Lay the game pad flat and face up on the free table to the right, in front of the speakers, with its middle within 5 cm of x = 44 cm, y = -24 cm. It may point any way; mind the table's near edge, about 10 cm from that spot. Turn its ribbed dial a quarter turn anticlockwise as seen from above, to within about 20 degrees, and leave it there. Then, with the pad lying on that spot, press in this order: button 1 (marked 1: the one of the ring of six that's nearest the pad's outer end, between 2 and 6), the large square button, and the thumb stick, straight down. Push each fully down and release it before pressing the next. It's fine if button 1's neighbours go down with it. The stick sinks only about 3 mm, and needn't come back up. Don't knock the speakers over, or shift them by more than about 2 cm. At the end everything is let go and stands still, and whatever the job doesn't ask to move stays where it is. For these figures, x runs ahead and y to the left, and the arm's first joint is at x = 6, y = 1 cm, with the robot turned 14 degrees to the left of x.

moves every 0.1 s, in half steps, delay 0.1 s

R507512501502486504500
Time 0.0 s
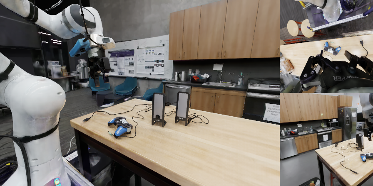C513 R457529400515595473434530569088e391455312

R517522504503472507500
R524532505505458511500
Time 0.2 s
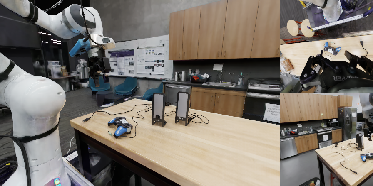C513 R457529401515595474432529568088e391454312

R529540503507452512500
R531542502507450512500
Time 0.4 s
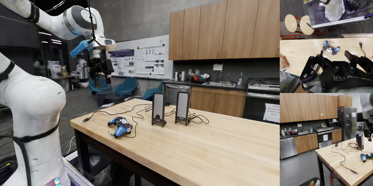C513 R459532401514596477423526559088e392454311

R529544503507450512500
R529542503507448512500
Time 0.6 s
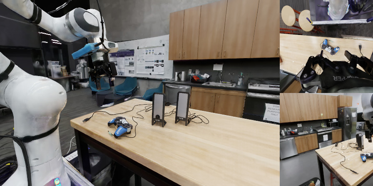C513 R461534401514597479418523552088e394454311

R528542504507448512500
R528542505507448512500
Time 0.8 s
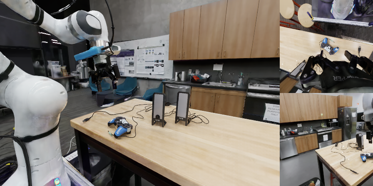C513 R463537402512598483410518539088e396454309

R528542505507448512500
R528542505507448512500
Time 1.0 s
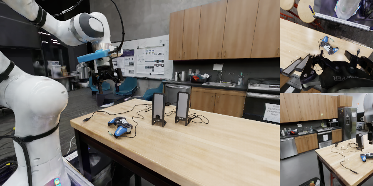C513 R465539402511598485406515530088e398454308

R528542505507448512500
R529542507507448512495
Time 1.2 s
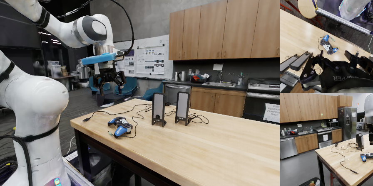C513 R467542402510599488402512518088e400453308

R529542507507448512495
R529542507507448512500
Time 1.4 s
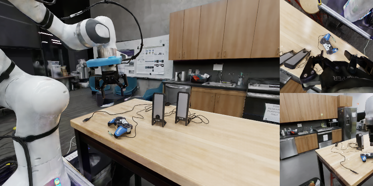C513 R469545402508599491401508506085e403453308

R529542507507448512500
R520530507506462508500
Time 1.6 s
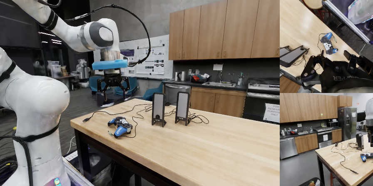C513 R471548403505600493400505494083e406452308

R518528506506466508500
R518526506505468507500
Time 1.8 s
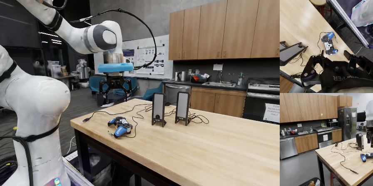C513 R472550403503600495401502484083e408451309

R518524507505468507500
R515520505504476505500
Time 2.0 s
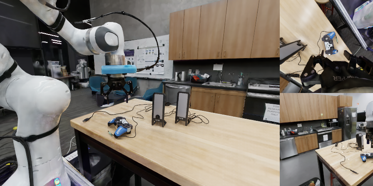C513 R473551403501600496403500477083e410450309

R515518505504478505500
R516516506503478503500
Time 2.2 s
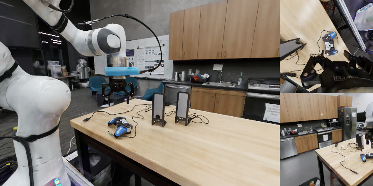C513 R474553403499600496405498470083e412450310

R518516506505478502500
R518516507506478504500
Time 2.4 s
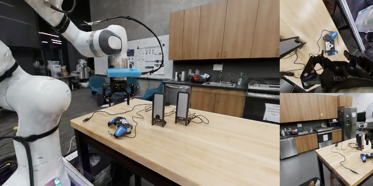C513 R474554403498600497406497467083e413450311

R516514506504480505500
R513510505503486503500
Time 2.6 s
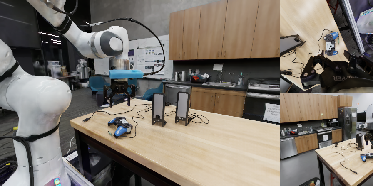C513 R475555403497600497408496462083e414449311

R511504506503490501500
R511500506502494499500
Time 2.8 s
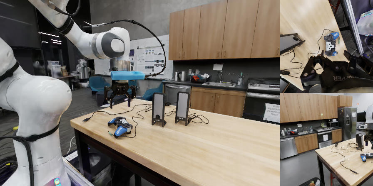C513 R475556403496600498409495459083e415449312

R511498506
R510498504
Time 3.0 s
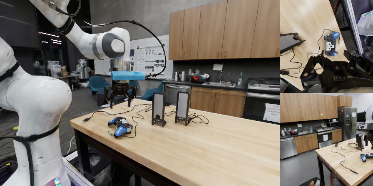C513 R475556404496600498409495458083e415449312

R508498503
R505498502
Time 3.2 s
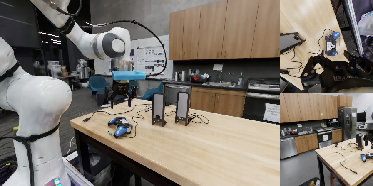C513 R476556404496600498410496458083e416449312

hold
hold
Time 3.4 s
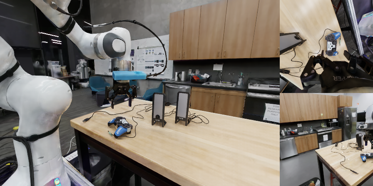C513 R476556404496600498410496457083e416449312

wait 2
R497528499
R496554500
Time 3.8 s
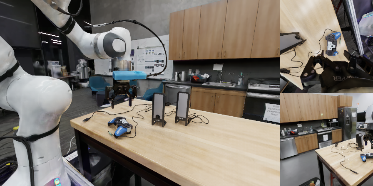C513 R477556404496600498410496457083e416449312

R490576498
R487584495
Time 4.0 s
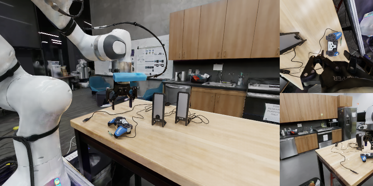C513 R477559405497600499410497457083e417448313

R489572494
R491560495
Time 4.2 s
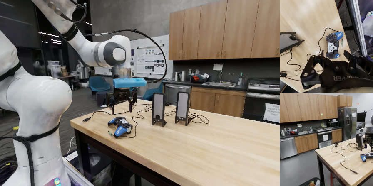C513 R476565404497600499410496457083e419447316

R494548496
R494542496
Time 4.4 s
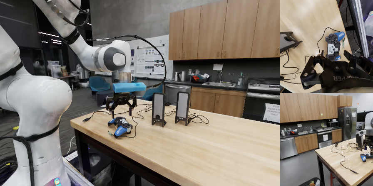C513 R476570404497600498410496457083e421446320

R491536495
R491526495
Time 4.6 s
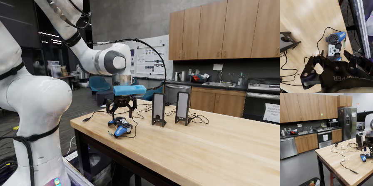C513 R476572404497600498410496457083e421445321

R491522495
R494520496
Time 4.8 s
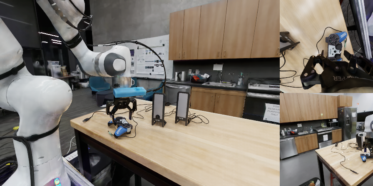C513 R476574404497600498410496457083e422445323

R493522494
R491524495
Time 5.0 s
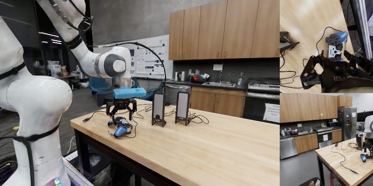C513 R476575404497600498410496457083e422444324

R491520495
R491516495
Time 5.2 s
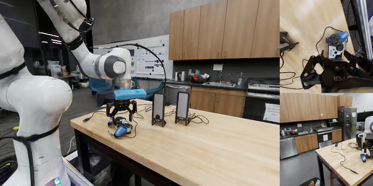C513 R476576404497600498410496457083e423444325

R491514495
R491510495502498499460
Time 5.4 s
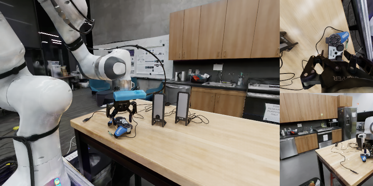C513 R476577404497600498410496457083e423444326

R491508495502498499460
R491506495503500501460
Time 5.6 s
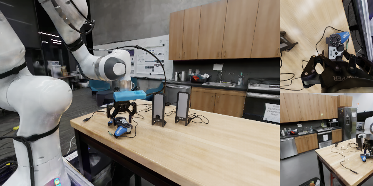C513 R476577404497600498410496457074e424444326

R491504495501500502460
R491504495501500502460
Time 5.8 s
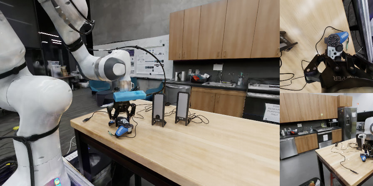C513 R476577404497600498410497456059e424444326

R491504495501500502460
R491504495501500502460
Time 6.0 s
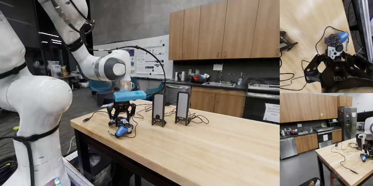C513 R476577404497600498410497456058e424444326

R491504495
R491504495
R491504495
R491504495
R491504495
R491504495
R493504494
R493504494
R494504496
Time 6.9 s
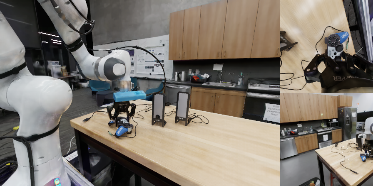C513 R476577404497600499410497456058e423444325

R494504496
R494504496
R494504496
R501480487500512500490
R510456478500524500490
R531436461500540500490
R553414452500550500490
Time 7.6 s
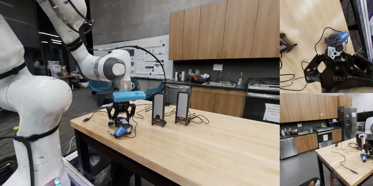C513 R476577403496600498408496460058e422444324

R573418448501554497490
R586428447501554497490
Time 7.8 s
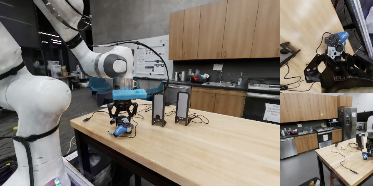C513 R480572398496600499404496474058e419446320

R575446458499544498490
R577462455497542499490
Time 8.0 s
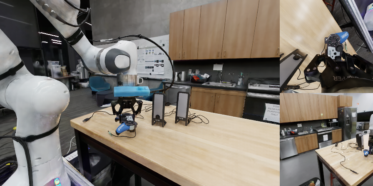C513 R484569395496600501402496483058e417446318

R582470453496544500490
R578474454496540500490
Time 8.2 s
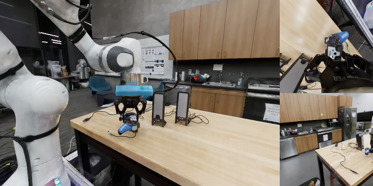C513 R488568392496600502400496492058e416446318

R587476448494542500490
R592478446494542500490
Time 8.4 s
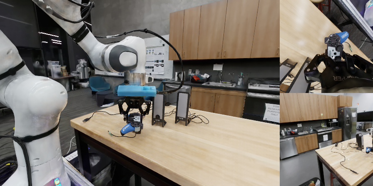C513 R493568389496600503400496501058e416446318

R591480449494542500490
R595482447494544500490
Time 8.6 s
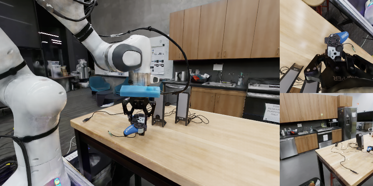C513 R498567385496600503401496510058e416446320

R598482448494546500490
R588484457494542500490
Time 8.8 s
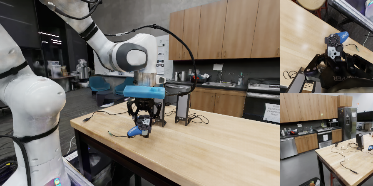C513 R503567381496600503402496519058e418445322

R594484454496542500490
R598486455496542500490
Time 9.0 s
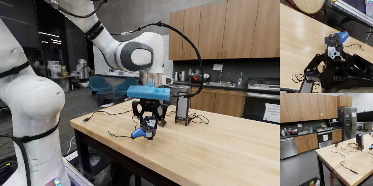C513 R508567377496600503404495529058e419444324

R596486455495540498490
R602488453495542498490
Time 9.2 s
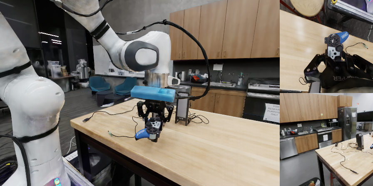C513 R513567373496600503407495537058e422444326

R604490452495542498490
R605492451495542498490
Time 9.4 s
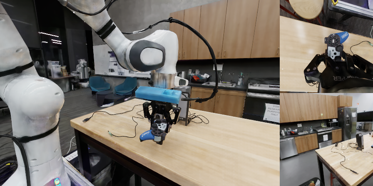C513 R518567370496600504411495546058e424443329

R605502451496544500490
R600510458496544500490
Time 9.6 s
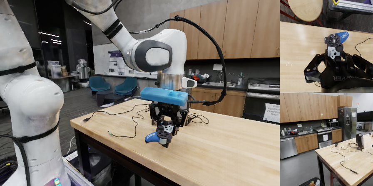C513 R524567366496600504416495554058e428443332

R586512468495540498490
R569522480493528499490
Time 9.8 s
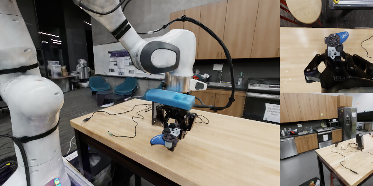C513 R530569361497600505423494564058e432443337

R553526491493516499490
R542526497496510500490
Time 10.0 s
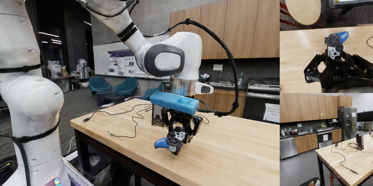C513 R532572359497600504427495568058e436443341

R538522502497504499490
R536512504
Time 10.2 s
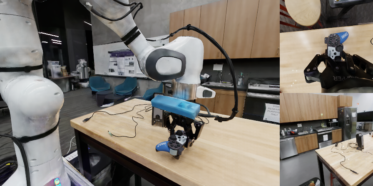C513 R533574359496600503428495569058e438443343

R533506506
R532504508
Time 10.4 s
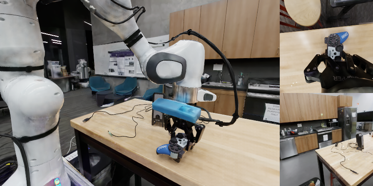C513 R534576358496600503428495569058e439444345

R530504509
R528506510
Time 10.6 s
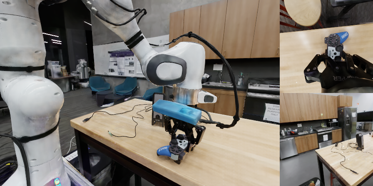C513 R534577358496600503428495569058e440444347

R525510509
R524508510
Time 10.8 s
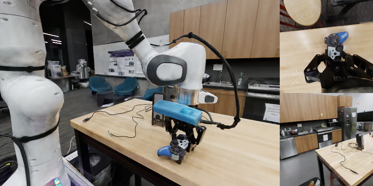C513 R535578359497600504428495569058e441444347

R521508509
R520508507
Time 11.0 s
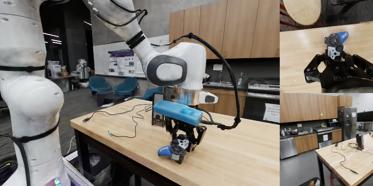C513 R535578359497600504428495569058e441444347

R520508507
R520508507
R520508507
R520508507
R520508507
R510504502496500500531
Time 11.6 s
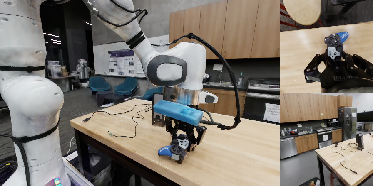C513 R535578359497600504428495569058e441444347

R500500500496500500531
R500496500496500500531
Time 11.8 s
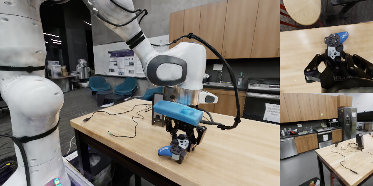C513 R535578359497600504428495569062e441444347

R503490501497500497522
R501466502500502500512
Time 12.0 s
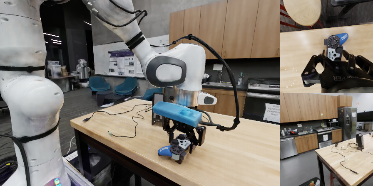C513 R534578358496600503428495569081e441444347

R494446502503502501500
R487444501505502502500
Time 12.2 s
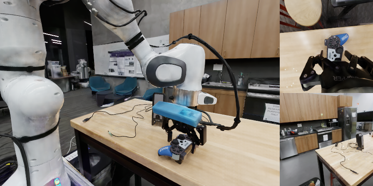C513 R534578358496600503427496569088e440444346

R483448501506502504500
R480456500506504504500
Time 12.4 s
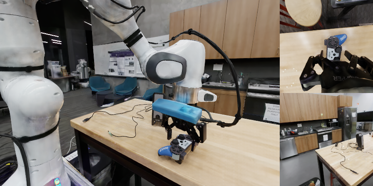C513 R533575357496600504427495568088e438443344

R478464500504504505500
R478470500
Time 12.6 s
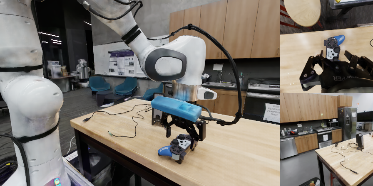C513 R532573357495600505428493569088e436443341

R480470500
R485472500
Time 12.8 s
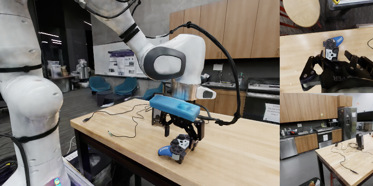C513 R530572356495600506428492569088e434443339

R490474502
R495478504
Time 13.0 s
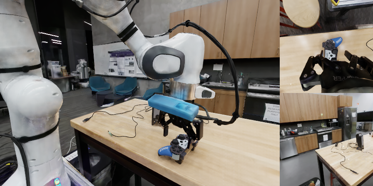C513 R529572356494600506428492569088e434443338

R497480503
R499480503
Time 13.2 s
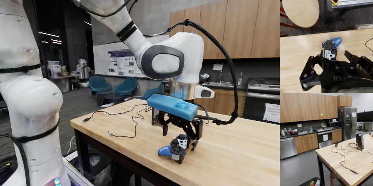C513 R529572356494600507428491569088e433443337

R502482504
R503484503
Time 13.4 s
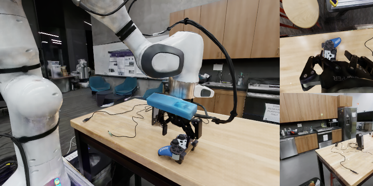C513 R528571356494600506428491569088e432443337

R505490502
R504496500
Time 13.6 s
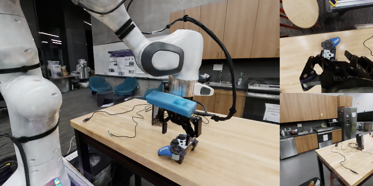C513 R528570357494600507429491569088e431443336

hold
hold
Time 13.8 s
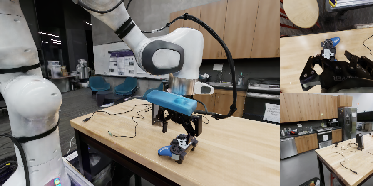C513 R528569357494600507429491570088e431443336

R502504499
R502504499
R502504499
R502504499
R502504499
R502504499
hold
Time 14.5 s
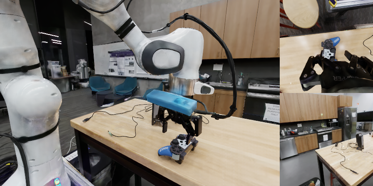C513 R528569357494600506429491570088e431443336

hold
hold
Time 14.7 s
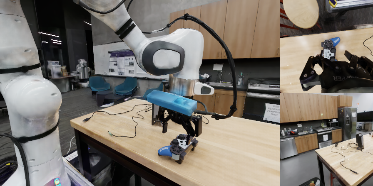C513 R528569357494600506429491570088e432443337

hold
hold
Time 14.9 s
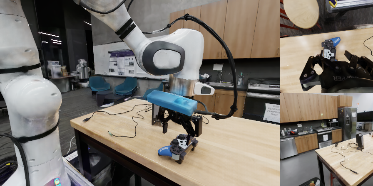C513 R529569357494600506429492570088e432443337

hold
R501500502503500501460
R503502501503500501460
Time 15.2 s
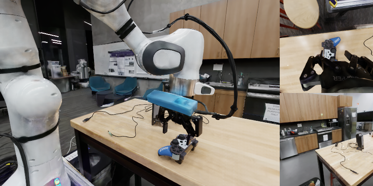C513 R529569357494600506429492570086e432443337

R501502502503500501460
R501502502503500501460
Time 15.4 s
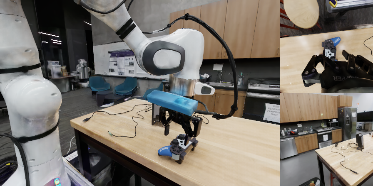C513 R529569357494600506429492570069e432443337

R501502502503500501460
R501502502503500501460
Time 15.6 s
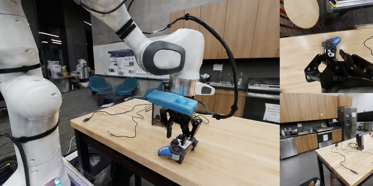C513 R529569356494600505429492570049e432443337

R501502502503498501460
R500500500502498499466
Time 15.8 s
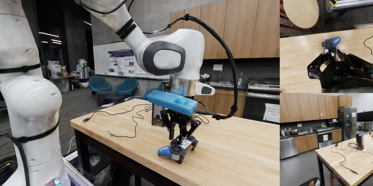C513 R529570357494600506429491570024e432443337

R500500500502498499477
R500500500500500500480
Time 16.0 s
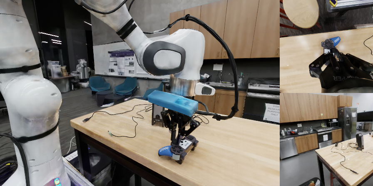C513 R529570357493600506429491569020e432443337

R500500500500500500480
R500500500500500500480
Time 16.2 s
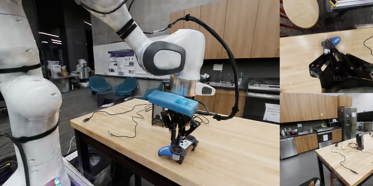C513 R529570357493600506429491569020e432443337

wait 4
R498504501502484499490
R498506501502468499490
R498506501503450497490
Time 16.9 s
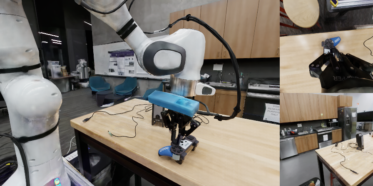C513 R529570357494600506426491567020e432443337

R498506501505438496490
R496506500505428496490
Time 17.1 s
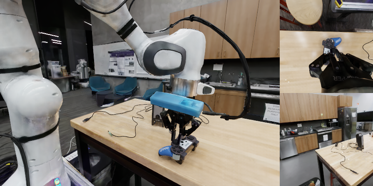C513 R529570357494600507418491556020e433443337

R496506500505420496490
R496506500504412494490
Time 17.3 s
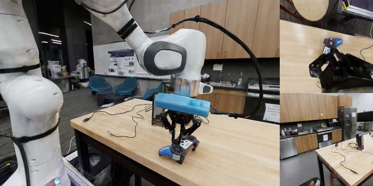C513 R529570357494600507409491540020e433443337

R494506500504408494490
R493506499504404494490
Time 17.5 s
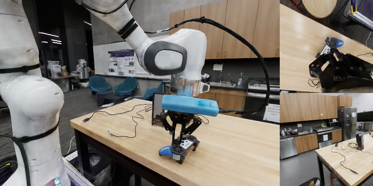C513 R529570357494600507402492519020e433443337

R493506499504402494490
R493506499504404494490
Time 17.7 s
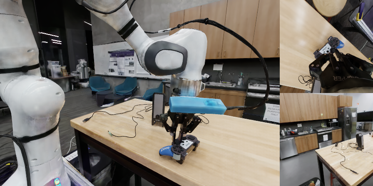C513 R530570357493599508401494489020e433443336

R493506499504406494490
R493506499504412494490
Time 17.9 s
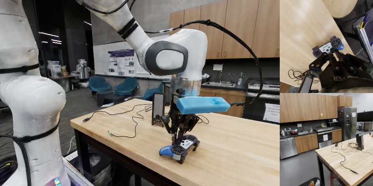C513 R530570357493599508404496471020e434443336

R493506499504418494490
R493504499502428495490
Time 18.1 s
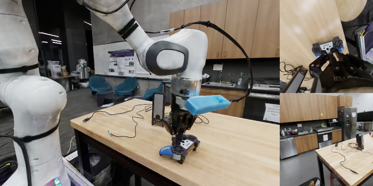C513 R530570357493599507413498450020e434443336

R491502499502436495490
R491502499500456496514
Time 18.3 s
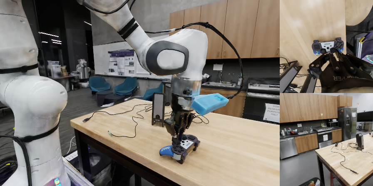C513 R530570357493599507423499436020e434443335

R491502499501474497512
R491502499499486498512
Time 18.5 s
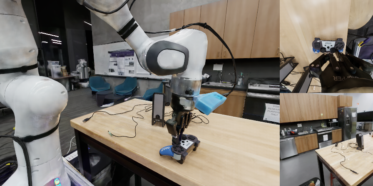C513 R530570356493600507431500428024e434443335

R493502499499492498500
R493502499
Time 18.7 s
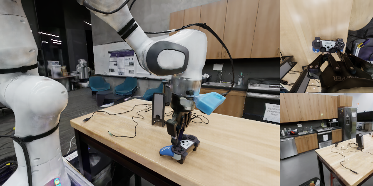C513 R530570356493600506433500426032e434443335

R491502499
R492500501
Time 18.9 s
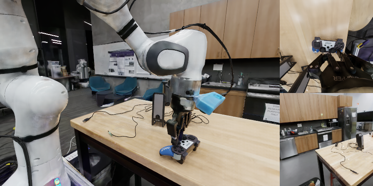C513 R529570356493600506434499425032e434443335

R495498504
R497498503
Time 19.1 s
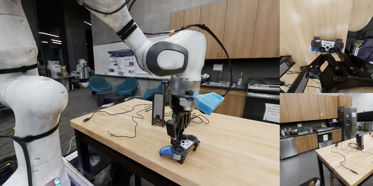C513 R529570356493600505435499424032e434443334

R497498503
hold
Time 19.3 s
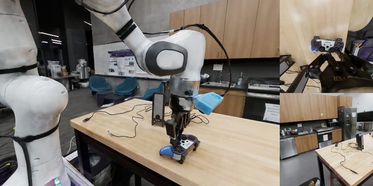C513 R528570356493600506435499424032e433443334

R504480500
R507462497
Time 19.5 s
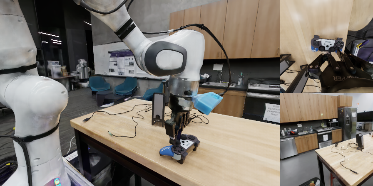C513 R528570356493600506435500424032e433443333

R499464483501504497476
R493470473503504497476
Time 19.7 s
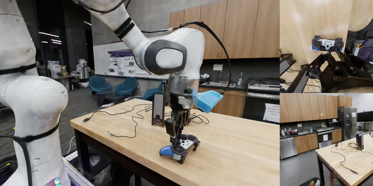C513 R529568356494600506435501424030e432443331

R485478465502504499480
R481486465502502499491
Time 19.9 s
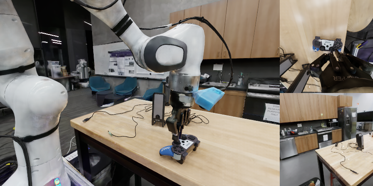C513 R529566354496600507435503424009e429444328

R479490472
R481494475501502502491
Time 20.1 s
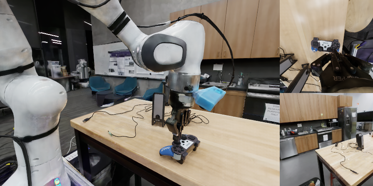C513 R528566352497600508435504424009e428444326

R483496479501502502491
R484498478500502500494
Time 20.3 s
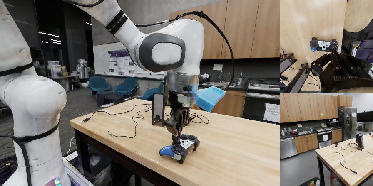C513 R527565351497600509434505425003e426444324

R485500476
R489500479
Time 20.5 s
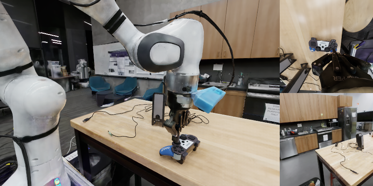C513 R526566350498600509434505425000e425445323

R493500483
R495498489
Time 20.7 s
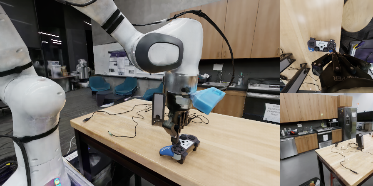C513 R526566349498600510434506425000e424445322

R498498490
R499498492
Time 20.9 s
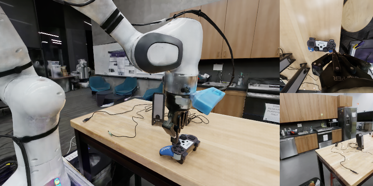C513 R525566349498599510434506425000e424445322

R501498491
R499498492
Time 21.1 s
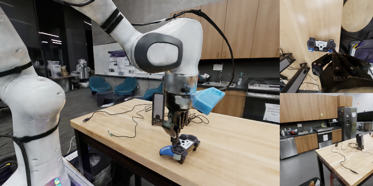C513 R525566348498599510434506425000e424445322

R500500494
R498500496
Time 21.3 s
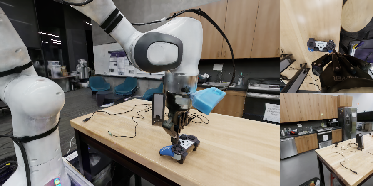C513 R525565348498600510434506425000e423445322

hold
hold
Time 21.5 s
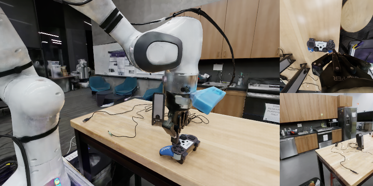C513 R525565348498600509434506425000e423445322

hold
hold
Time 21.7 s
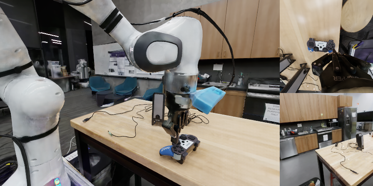C513 R525565348498600509434506425000e423445322

hold
hold
hold
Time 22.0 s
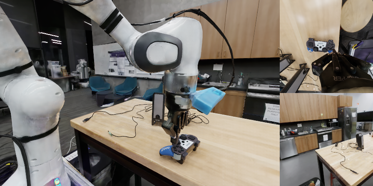C513 R525566348498600509434505425000e423445322

hold
hold
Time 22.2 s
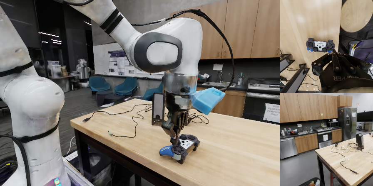C513 R525566347497600509434505425000e424445323

hold
R512510497
R519520494
R522524495
R519530499
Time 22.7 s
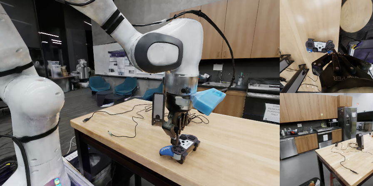C513 R525567346496600508434504425000e425444324

R517530504
R514526507505500496500
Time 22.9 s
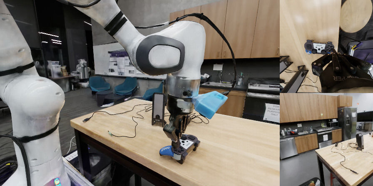C513 R526568346496600507434503425000e426444325

R513524510505500496500
R508522510505500496500
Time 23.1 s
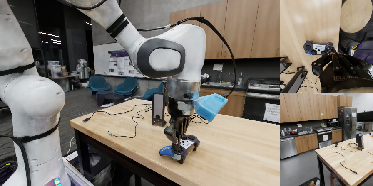C513 R526570346496600507434503425000e428444327

R505524511505500496500
R501526513507500495500
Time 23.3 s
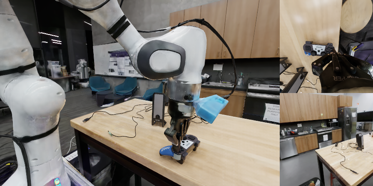C513 R526571345496600507434502425000e428444327

R501526513507502495500
R501524513507502495500
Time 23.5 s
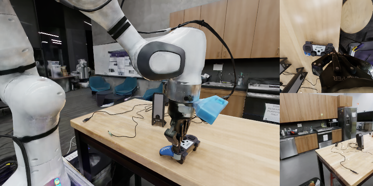C513 R526571345496600507434503425000e429444328

R499524513505502496500
R498524512
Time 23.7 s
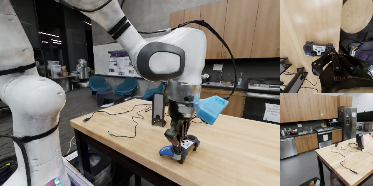C513 R527571346497600507434503425000e429444328

R496522512
R496522512
R496522512
R496522512
R496522512
R500498511
R502474510
R526472526504500498500
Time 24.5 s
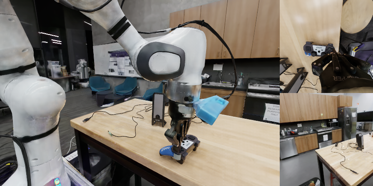C513 R527571346497600508434504425000e429444327

R548470543503500501500
R568476558
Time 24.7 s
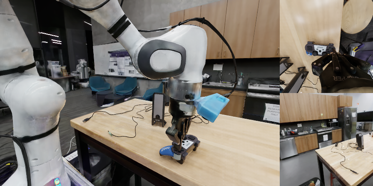C513 R528569347497600508434504425000e429444328

R562488550500500504500
R567500550495500504500
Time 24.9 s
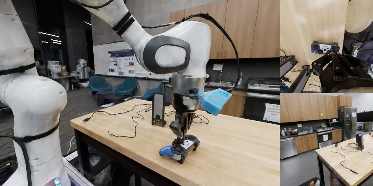C513 R533566352497599510434506425000e432444331

R569506551493500505500
R573506554493500505500
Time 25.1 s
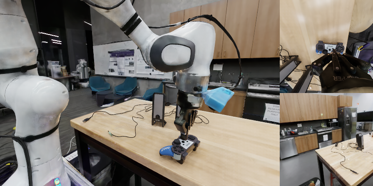C513 R536566355496599510434505425000e435443336

R567506546492500506500
R559510538493498503500
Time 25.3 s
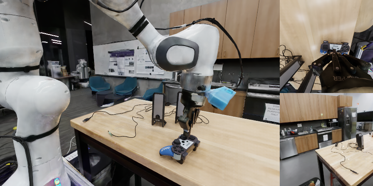C513 R540567360494599510434504425000e440444344

R550512531494498500500
R541510524
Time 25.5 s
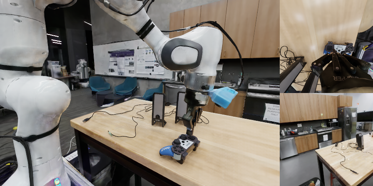C513 R544568363493599508434501425000e444445353

R527514517
R516518513
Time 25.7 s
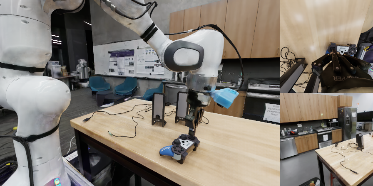C513 R546569364493600507434501425000e446446357

R509516507
R509514505
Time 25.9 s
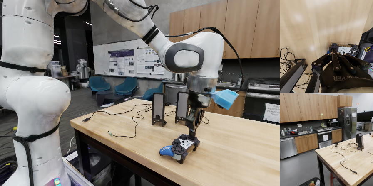C513 R546570365493600506435500424000e447447359

R508514503
R504518505
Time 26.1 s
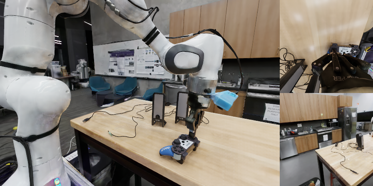C513 R546571365492600506435499424000e447447361

R502522504
R502524504
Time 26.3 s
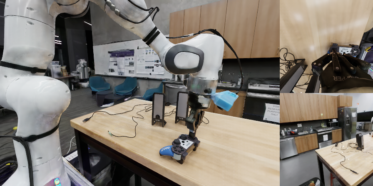C513 R546571365492599506435500424000e447448361

R502524504
R500524504
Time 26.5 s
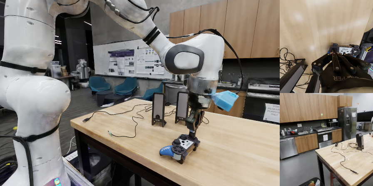C513 R546571365492599507435500424000e447448360

R500524504
R500524504
R500524504
R500524504
R500524504
R500524504
R500496500
R500466496
R478460494
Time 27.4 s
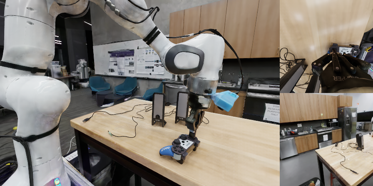C513 R546571365492599507435500424000e447447360

R459456495
R445460504506504498500
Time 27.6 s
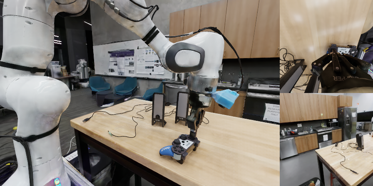C513 R546569363493600503436498424000e446447358

R446472510510504498500
R454486515511504500500
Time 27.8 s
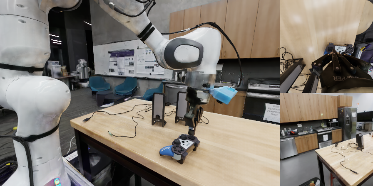C513 R544567362493600502435497424000e444445353

R464498517510504498500
R477512516506502500500
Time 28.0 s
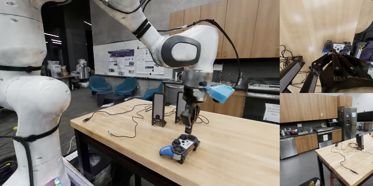C513 R540565363492600504435498424000e441444347

R485518515
R493516514
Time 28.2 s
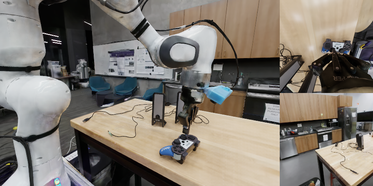C513 R539566363492600505435498424000e441444346

R496518512505504496500
R498520510504504494500
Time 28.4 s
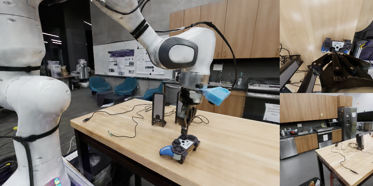C513 R538567363491599505435498424000e441444346

R499524509504504494500
R498526510504504494500
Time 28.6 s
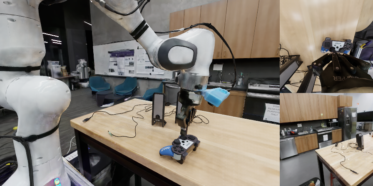C513 R537568363491599505435498424000e441444346

R499524509504504494500
R498522510504502494500
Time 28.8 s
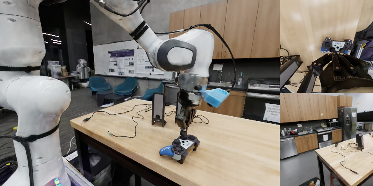C513 R537568363492600505435498424000e441444346

R497522508
R497522508
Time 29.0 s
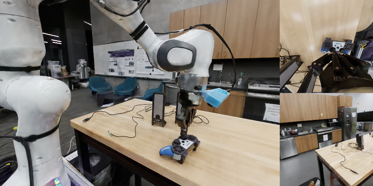C513 R538568364492600505435499424000e441444346

R497522508
R497522508
R497522508
R497522508
R497522508
R498494505
R500466504
R494424502503502497540
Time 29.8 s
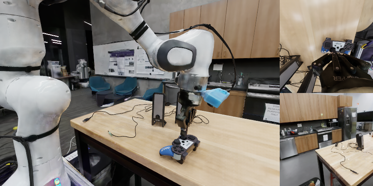C513 R538568363492600505435498424000e440444346

R486384504506504498540
R475358497507504497540
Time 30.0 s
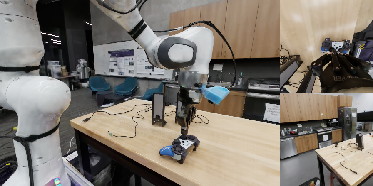C513 R538565363492600503436497424009e439444343

R467346488509504496540
R471386488509504496540
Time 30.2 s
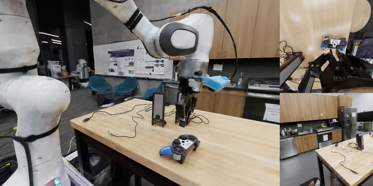C513 R536552362492600503436497424032e433443334

R478430494509504496540
R485470500506504498540
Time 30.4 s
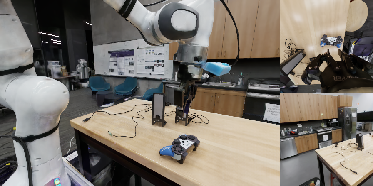C513 R535546361493600505435499424047e430444329

R489494505502504499537
R492504506500502500527
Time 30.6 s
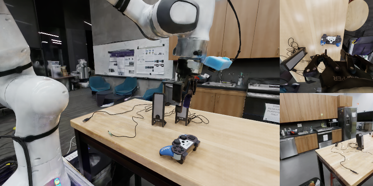C513 R534543360493600507435501424071e428444326

R494504507499502498518
R495504504499502498508
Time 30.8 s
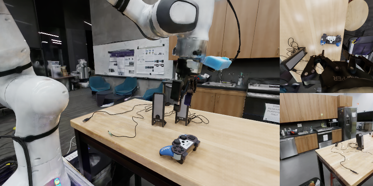C513 R534543361493600506435500424084e428444326

R497502503
hold
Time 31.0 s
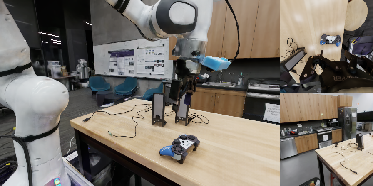C513 R533544361493600505434499425088e428444326

hold
hold
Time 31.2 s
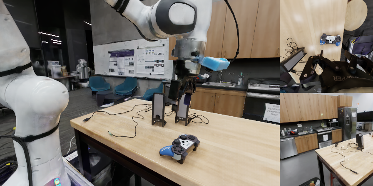C513 R533544361493600505434499425088e428444325

hold
hold
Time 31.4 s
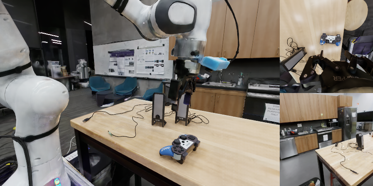C513 R533543361493600506434500425088e427444325

hold
hold
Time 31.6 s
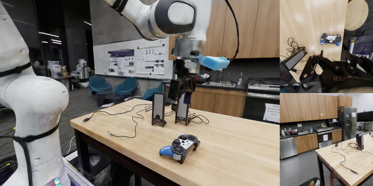C513 R533543361494600506434501425088e427444324

hold
hold
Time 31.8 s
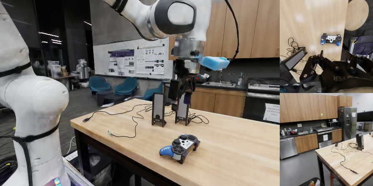C513 R533543361494600506434501425088e427444324

hold
hold
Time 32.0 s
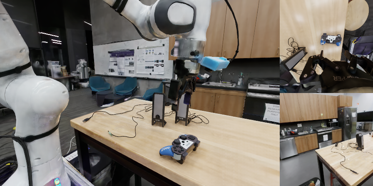C513 R533543361494600506434501425088e427444324

hold
hold
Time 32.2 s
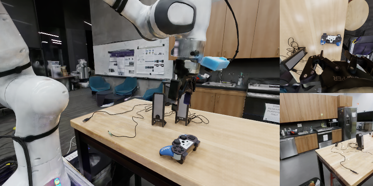C513 R533543361494600506434501425088e427444324

hold
hold
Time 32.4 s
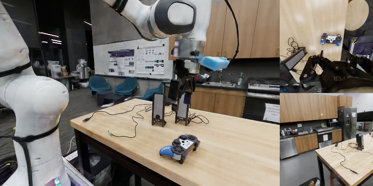C513 R533543361494600506434501425088e427444324

hold
hold
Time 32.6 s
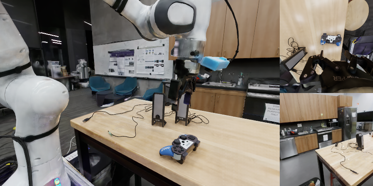C513 R533543361494600506434501425088e427444324

hold
hold
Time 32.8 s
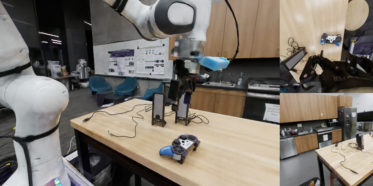C513 R533543361494600506434501425088e427444324

hold
hold
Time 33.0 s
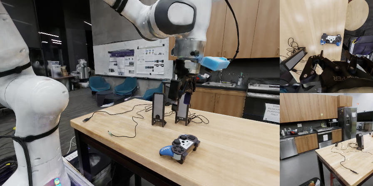C513 R533543361494600506434501425088e427444324

done
